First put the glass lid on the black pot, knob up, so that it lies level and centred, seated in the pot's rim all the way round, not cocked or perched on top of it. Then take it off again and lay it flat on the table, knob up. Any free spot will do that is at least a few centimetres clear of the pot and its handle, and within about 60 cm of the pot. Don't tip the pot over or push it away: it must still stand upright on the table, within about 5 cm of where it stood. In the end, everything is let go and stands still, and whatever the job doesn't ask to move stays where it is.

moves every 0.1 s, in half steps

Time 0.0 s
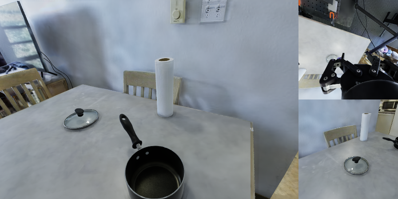C528 R348520339483596522405478522088e356445205

R513516515498486497500
R527532532497472492500
R543546551496462491500
R552556566496460491500
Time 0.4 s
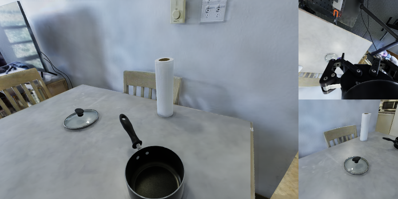C528 R352524341484597519402481511088e358442210

R552554574497464492500
R552554578497466492500
R554552580497466492500
R556552583497466492500
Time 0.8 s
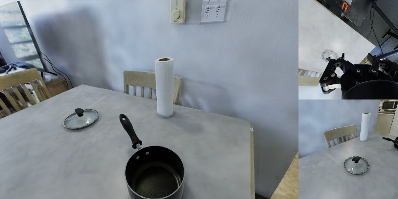C528 R359533349484598515401485495088e361436224

R544538569497472492500
R547540570497472492500
R548542571499472491500
R554546577499468491500
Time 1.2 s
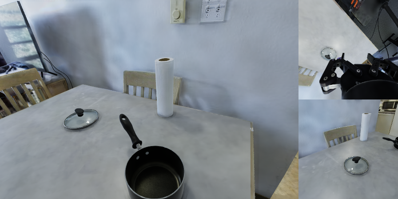C528 R365539357486598511402488483088e364433238

R546538565500474493500
R550540568500474493500
R553544572500472493500
R560548578499470491500
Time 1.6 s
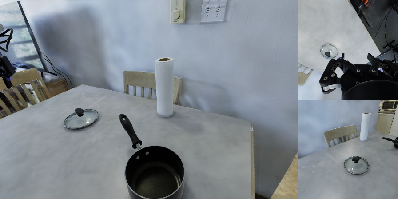C528 R371546364487599508405490471088e366432251

R549538566500476493500
R549542570500474493500
R552544574500472493500
R558548579499468491500
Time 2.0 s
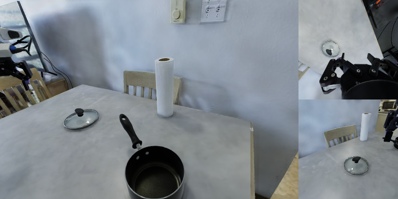C528 R377552372489599506409493459088e369433263

R549538566500474493500
R551542569500474493500
R553544572500472493500
R560548578501468492500
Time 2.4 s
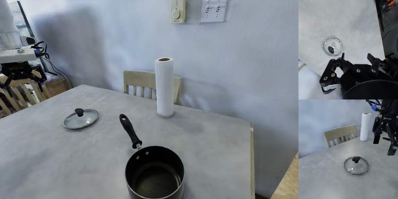C528 R383559379492600503415494448088e371436274

R550538568501474492500
R554544570501474492500
R553546572500472493500
R560550578501468492500
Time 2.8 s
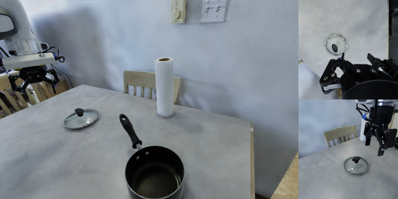C528 R390565387494600501422496438088e374440284

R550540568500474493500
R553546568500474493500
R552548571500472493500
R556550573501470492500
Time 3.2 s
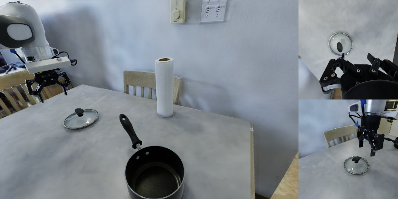C528 R396572394497600500430498429088e377446294

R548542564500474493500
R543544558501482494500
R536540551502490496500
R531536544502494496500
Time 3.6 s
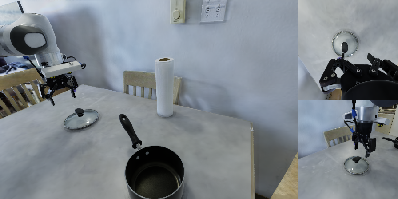C528 R400579400499600498435498424088e380452301

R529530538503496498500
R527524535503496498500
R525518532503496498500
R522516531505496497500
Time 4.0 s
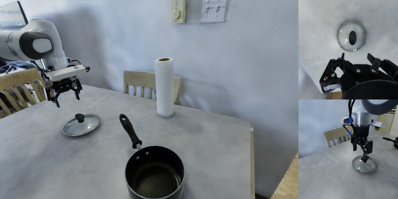C528 R402584402499600498435498424088e381456305

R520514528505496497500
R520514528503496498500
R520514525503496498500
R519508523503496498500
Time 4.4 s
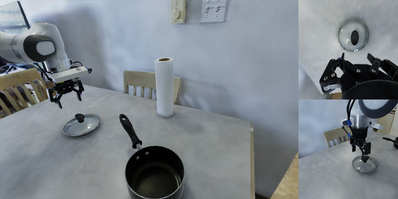C528 R403586404499600498435498424088e382457306

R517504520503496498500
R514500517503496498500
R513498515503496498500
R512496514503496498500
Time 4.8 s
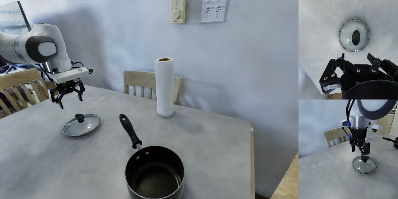C528 R404586405499600499436498423088e382458307

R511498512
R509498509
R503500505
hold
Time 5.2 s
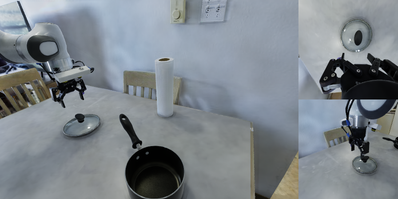C528 R406586406500600500437499423088e382459307

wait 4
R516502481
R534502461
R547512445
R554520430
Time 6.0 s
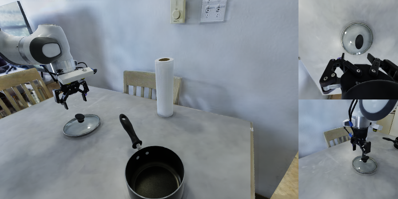C528 R411588404500600500437500423088e384459307

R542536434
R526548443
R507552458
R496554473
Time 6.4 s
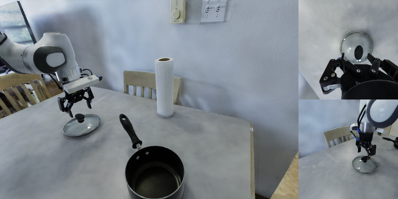C528 R416595397500600500437500423088e387460307

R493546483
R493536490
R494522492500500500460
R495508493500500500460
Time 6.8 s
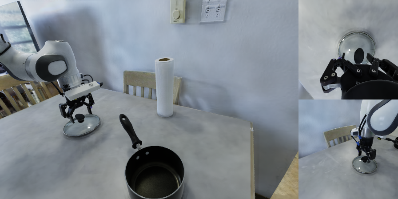C528 R416601396500600499437500423080e387462309

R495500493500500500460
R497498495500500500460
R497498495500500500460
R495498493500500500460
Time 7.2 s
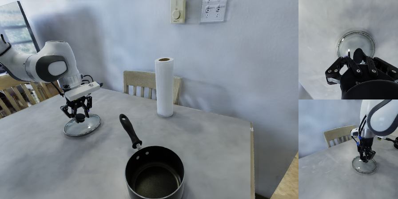C528 R416601396500600499437500423044e387462309

R497498495500500500460
R495498493500500500461
R495498493500500500464
R495498493500500500464
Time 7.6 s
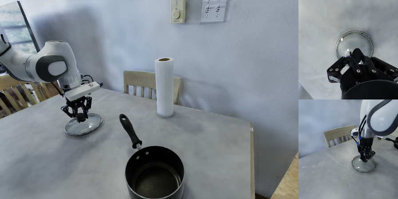C528 R416601396500600499437500422037e387462309

R495498493500500500464
R497498495
R497498495
R498498497
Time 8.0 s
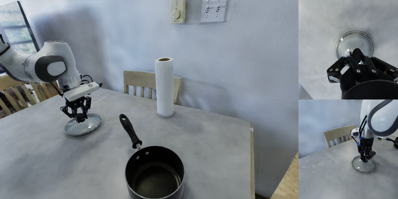C528 R415601396500600500437500422037e387462309

hold
R503478498
R505458497
R513424491
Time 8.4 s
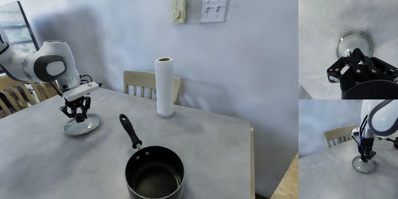C528 R415600395500600500437500422037e387460308

R520392483
R535366466
R546352448
R561354430
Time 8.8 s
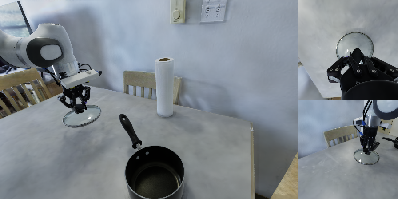C528 R420585393501600501437502422037e386453300

R568362420496500505490
R576378410496500505490
R580392405497500507490
R573414412497500507490
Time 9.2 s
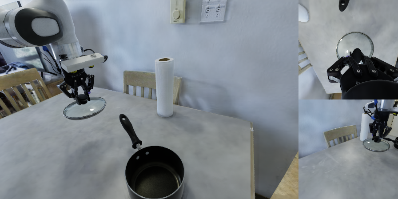C528 R433568381501600500437501422037e386444288

R565430418497500507490
R557442428497500507490
R555452432497500507490
R557458435500500507490
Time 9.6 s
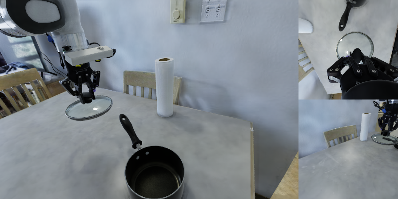C528 R444562369500600499437499423037e386441281

R562460435500500507490
R541466454
R543470453
R544472452
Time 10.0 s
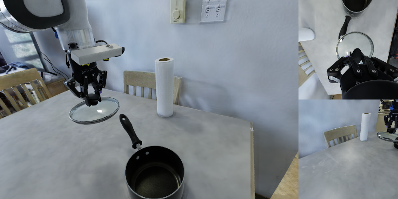C528 R452560361500600499437499423037e387439277

R553474443
R564478435
R568480433499500506490
R568482433499500506490
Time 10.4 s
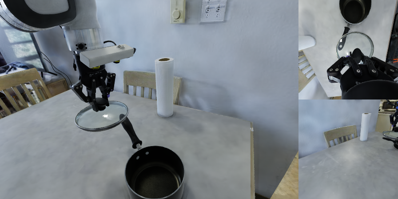C528 R462560350500600498437498423037e389439275

R545482456500500507490
R544486459500500507490
R548490457500500507490
R559494449
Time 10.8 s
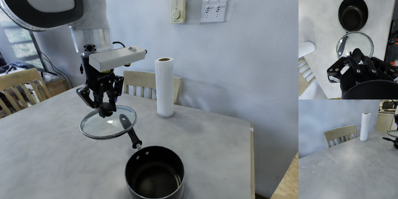C528 R469560342499600498437497423037e390439273

R547494462
R553502460
R556508461
R567512456
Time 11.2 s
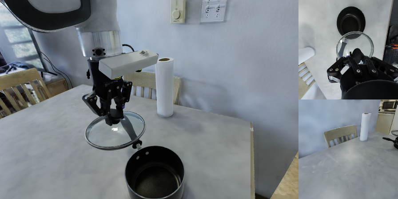C528 R476561334498600497437496423037e393439272

R576518449
R585520450
R585520457
R572514477
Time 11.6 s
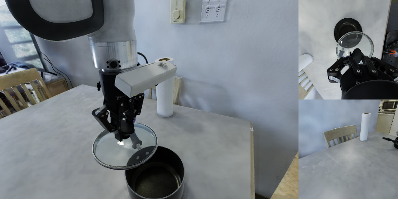C528 R484565323496600497436495423037e397441272

R564514487
R559514493501498502490
R555512495
R554510496
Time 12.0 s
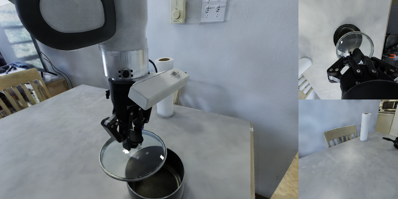C528 R489568319496600496437494423037e400443273

R550508499
R546504502
R544504503
R542502504
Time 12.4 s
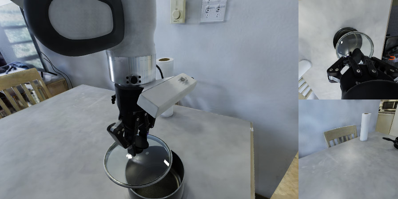C528 R491570316495600495437493422037e402444274

R542502504
R541502503
R537500508
R532498511
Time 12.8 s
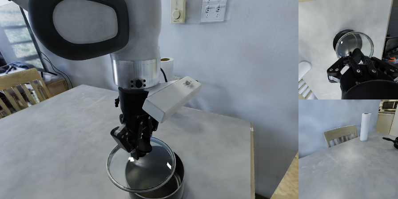C528 R493571315495600495437493422037e403445274

R529496514
R528494515
R528494515
R528494515
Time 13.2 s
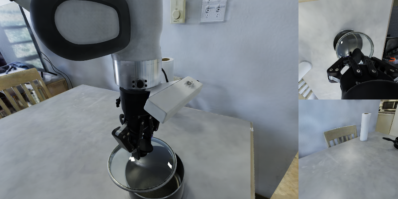C528 R494571315495600496437494422037e404445275

R525494512
R517496507
R508500504
hold
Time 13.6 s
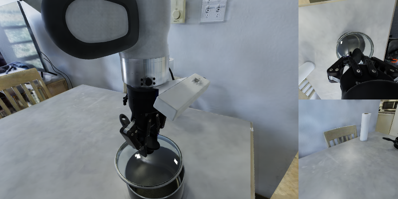C528 R498571317497600497437496422037e405446276

R492500503
R490498500
R492496499
R493494497
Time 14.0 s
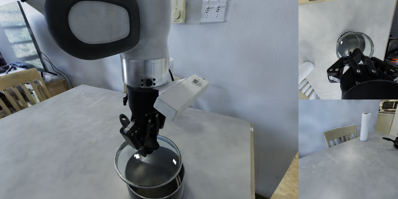C528 R497571317496600497437495422037e406446276

R496494498
R496496498
R496496498
R497496500
R497496500
R508516501500502503490
R517532503497502507490
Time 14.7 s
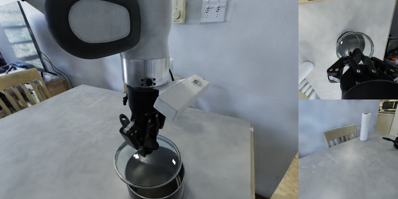C528 R497571317495600497437494423037e406447276

R525544504496502508490
R528544505497500507490
R526548506496498508490
R519548506496498508490
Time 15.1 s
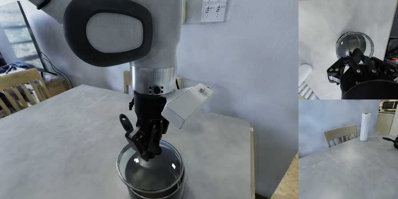C528 R499576317491599496437491423037e410450278

R516544506496498508490
R513540505496498505490
R513530505
R513528505501498494490
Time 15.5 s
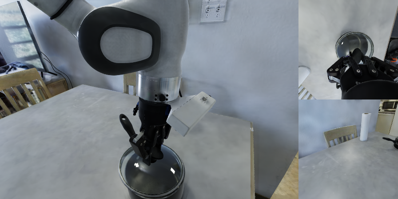C528 R499580317488599494437488423037e412453280

R513528505505500487490
R515530504511500478490
R511532502513500476490
R502526499509498481490
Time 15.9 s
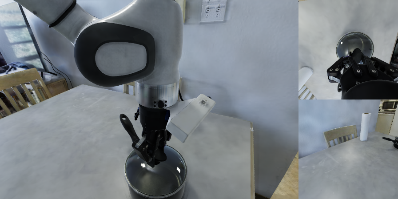C528 R502583318495600498436495423037e413453280

R496514498506498488490
R495510496504498492490
R495508496503498493490
R495508496
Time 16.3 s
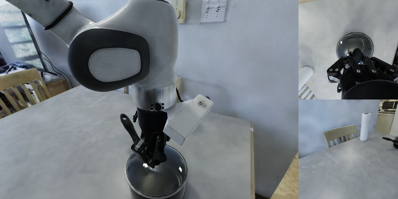C528 R502583318498600499436498423037e412452279

R495508496
R495506496
R495504496
R496504498
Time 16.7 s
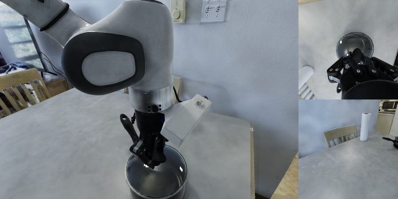C528 R502583318500600500437500423037e411451279

R496504498
R497504500
R500506500
R500506500
R500504500
R500504500
R500504500
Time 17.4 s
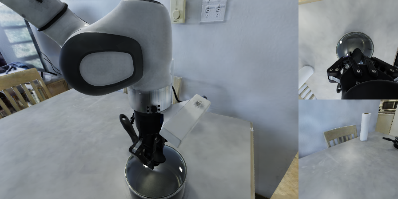C528 R501583318500600500437500422037e411451279

R500504500
R500504500
R500504500498500501540
R500504500498500501540
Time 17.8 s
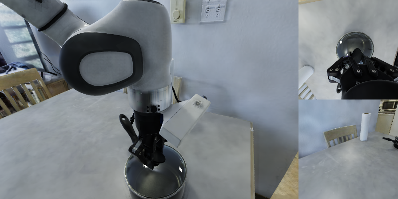C528 R501584318500600500437500422041e411451279

R500504500498500501540
R506502501500502500540
R508498501500502500535
R510496500500502500526
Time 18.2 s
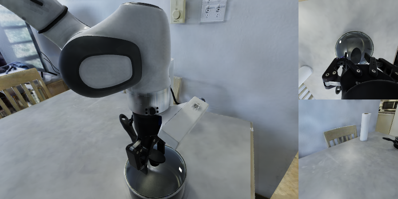C528 R500585317500600500437499422075e411451279

R508496501500502500518
R510496503500502500509
R507496503
R504498502
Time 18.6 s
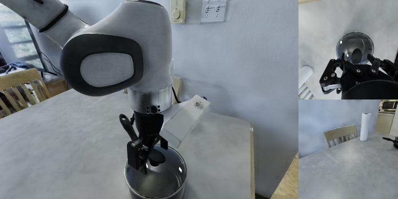C528 R501584318500600500437500422088e411451279

hold
hold
hold
hold
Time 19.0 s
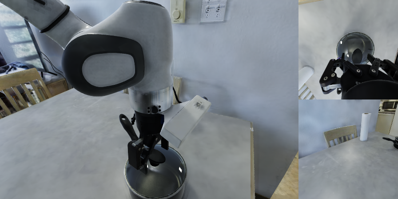C528 R502584318500600500437500423088e411452280

hold
R499498498500500500460
R499500498500500500460
R499500498500500500460
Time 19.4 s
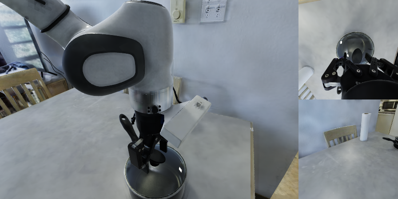C528 R501584318500600499436500423071e411452280

R499500498500498500460
R499500498500498500460
R499500498500498500460
R498500501500498500460
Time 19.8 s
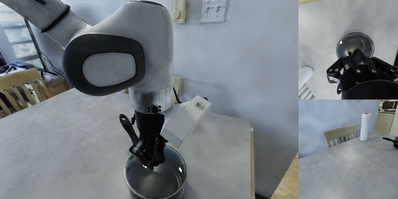C528 R502584318500600500436500423038e411452280

R498500501500498500461
R497500500500498500464
R497500500500498500464
R497500500500498500464
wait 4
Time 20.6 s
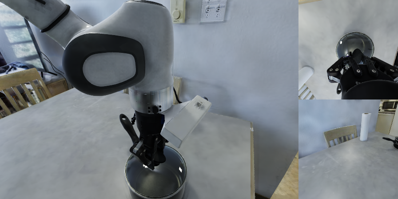C528 R502584318500600500437500423037e411452280

R497490500
R497480500
R497460500
R497440500
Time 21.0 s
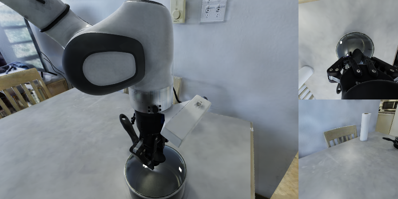C528 R501583318500600499437499422037e411451279

R470418506
R446404514
R418416519
R397436521
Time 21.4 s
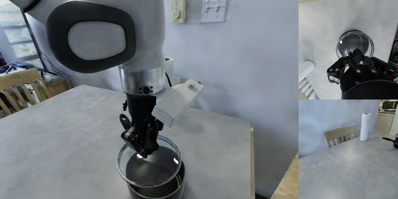C528 R496574320499600499439499421037e405447276

R393458519500506497490
R393474514500506497490
R397482514502506496490
R409486513503506493490
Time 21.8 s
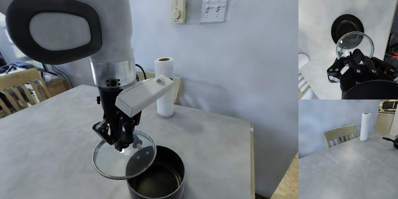C528 R480573323497600498439496421037e397441273

R411490516504506492490
R412494518504506492490
R415494518504506492490
R415500518504506492490
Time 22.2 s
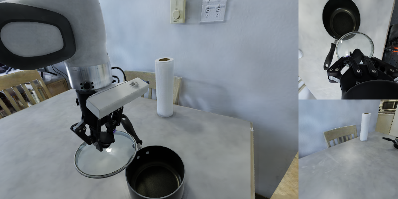C528 R466575326496600498439496421037e392439271

R416506520504506492490
R421508519504506492490
R425520519504506492490
R428530519506506491490
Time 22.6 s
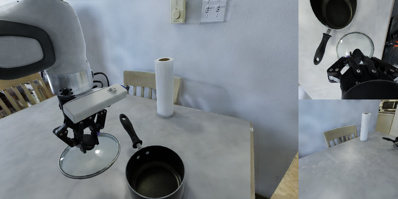C528 R454579329496600497439496421037e389438271

R435532519506506491490
R444546517504506492490
R453556516505506494490
R467556516505506494490
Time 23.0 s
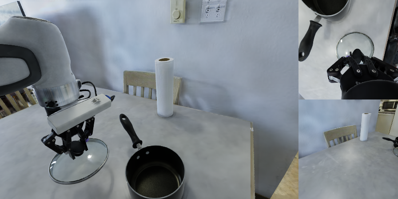C528 R443587330497600498440497420037e388438273

R480566517505508494490
R488570518505508494490
R495566518505508494490
R500558517504508495490
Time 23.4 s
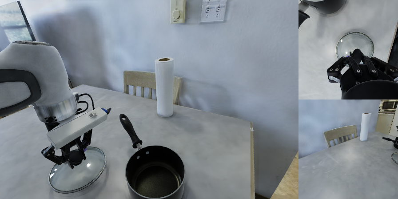C528 R440597330498600498440497420037e391441279

R504542517505508497490
R510528518507508495490
R514514520507508495490
R515508518507506495490
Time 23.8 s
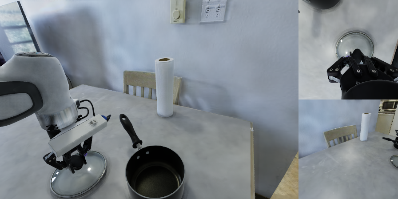C528 R439601330498600498439497421037e394444282

R513508515504506495518
R515508514504506495518
R514508512502506496518
R514506512504506495511
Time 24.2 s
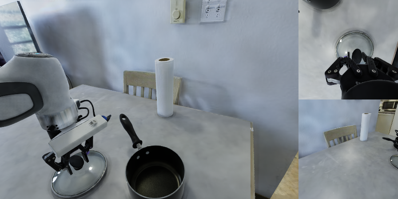C528 R439602330498600498439498421053e394444282

R514506512504506495500
R514504512504506495500
R510504510503506498500
R507504507
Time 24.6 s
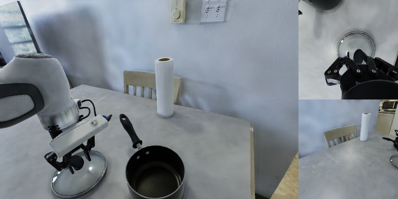C528 R440602332500600500437500422054e394444283

R505502504
hold
hold
hold
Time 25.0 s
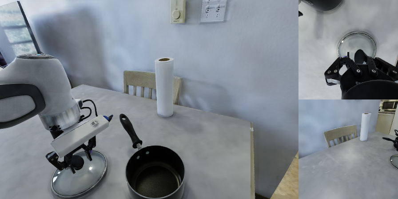C528 R441602332500600500437500423054e394445283

R500478500500500500534
R500456500500500500534
R499416498500500500531
R495380496498498501522
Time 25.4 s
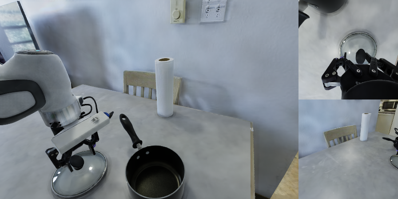C528 R442599333501600501436501423079e393443281

R489360491497498502514
R488352486497498502505
R486390480
R486430476
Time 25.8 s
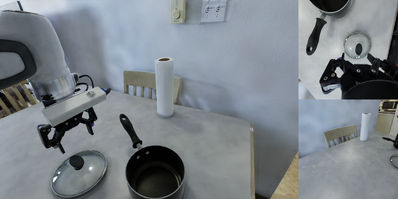C528 R443581336501600502436502423088e385437271

R484468474
R483490473494498502500
R485496472494498502500
R487494475494498502500
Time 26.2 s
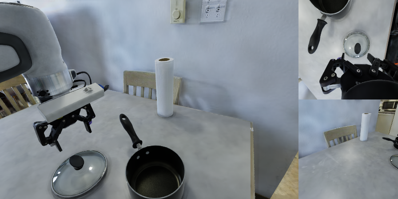C528 R442580334500600501436501423088e384436269

R491490480
R494488487
R497488492
R498492497
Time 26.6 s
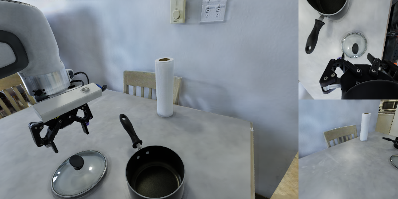C528 R441578332500600500437500423088e383435267

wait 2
R502504499
R503504500
R503504500
R504504502
R504504502
R504504502
R504504502
R502504503
R502504503
R502504503
R502502503
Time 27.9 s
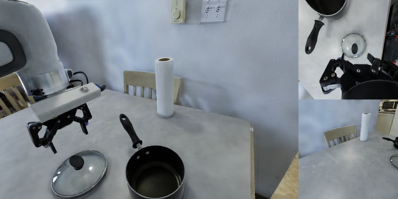C528 R440578332500600500437500423088e382435266

R502502503
R503500505
R503500505
R503500505
R502500503
hold
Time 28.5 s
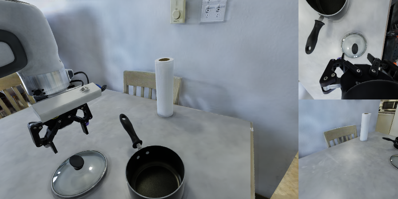C528 R441578332500600500437500423088e382435267

hold
hold
hold
hold
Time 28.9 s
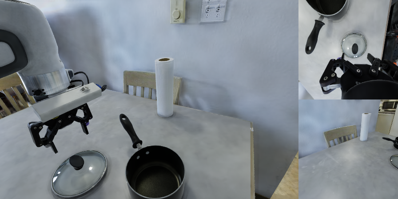C528 R441578332500600500437500423088e382435267

hold
hold
hold
hold
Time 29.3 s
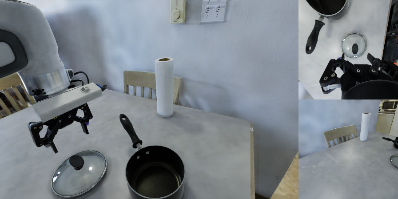C528 R441578332500600500437500423088e382435267

hold
hold
hold
hold
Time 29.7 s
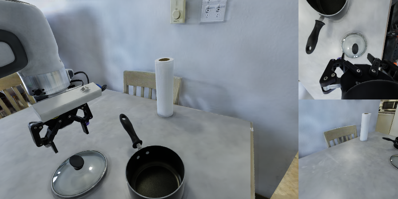C528 R441578332500600500437500423088e382435267

done
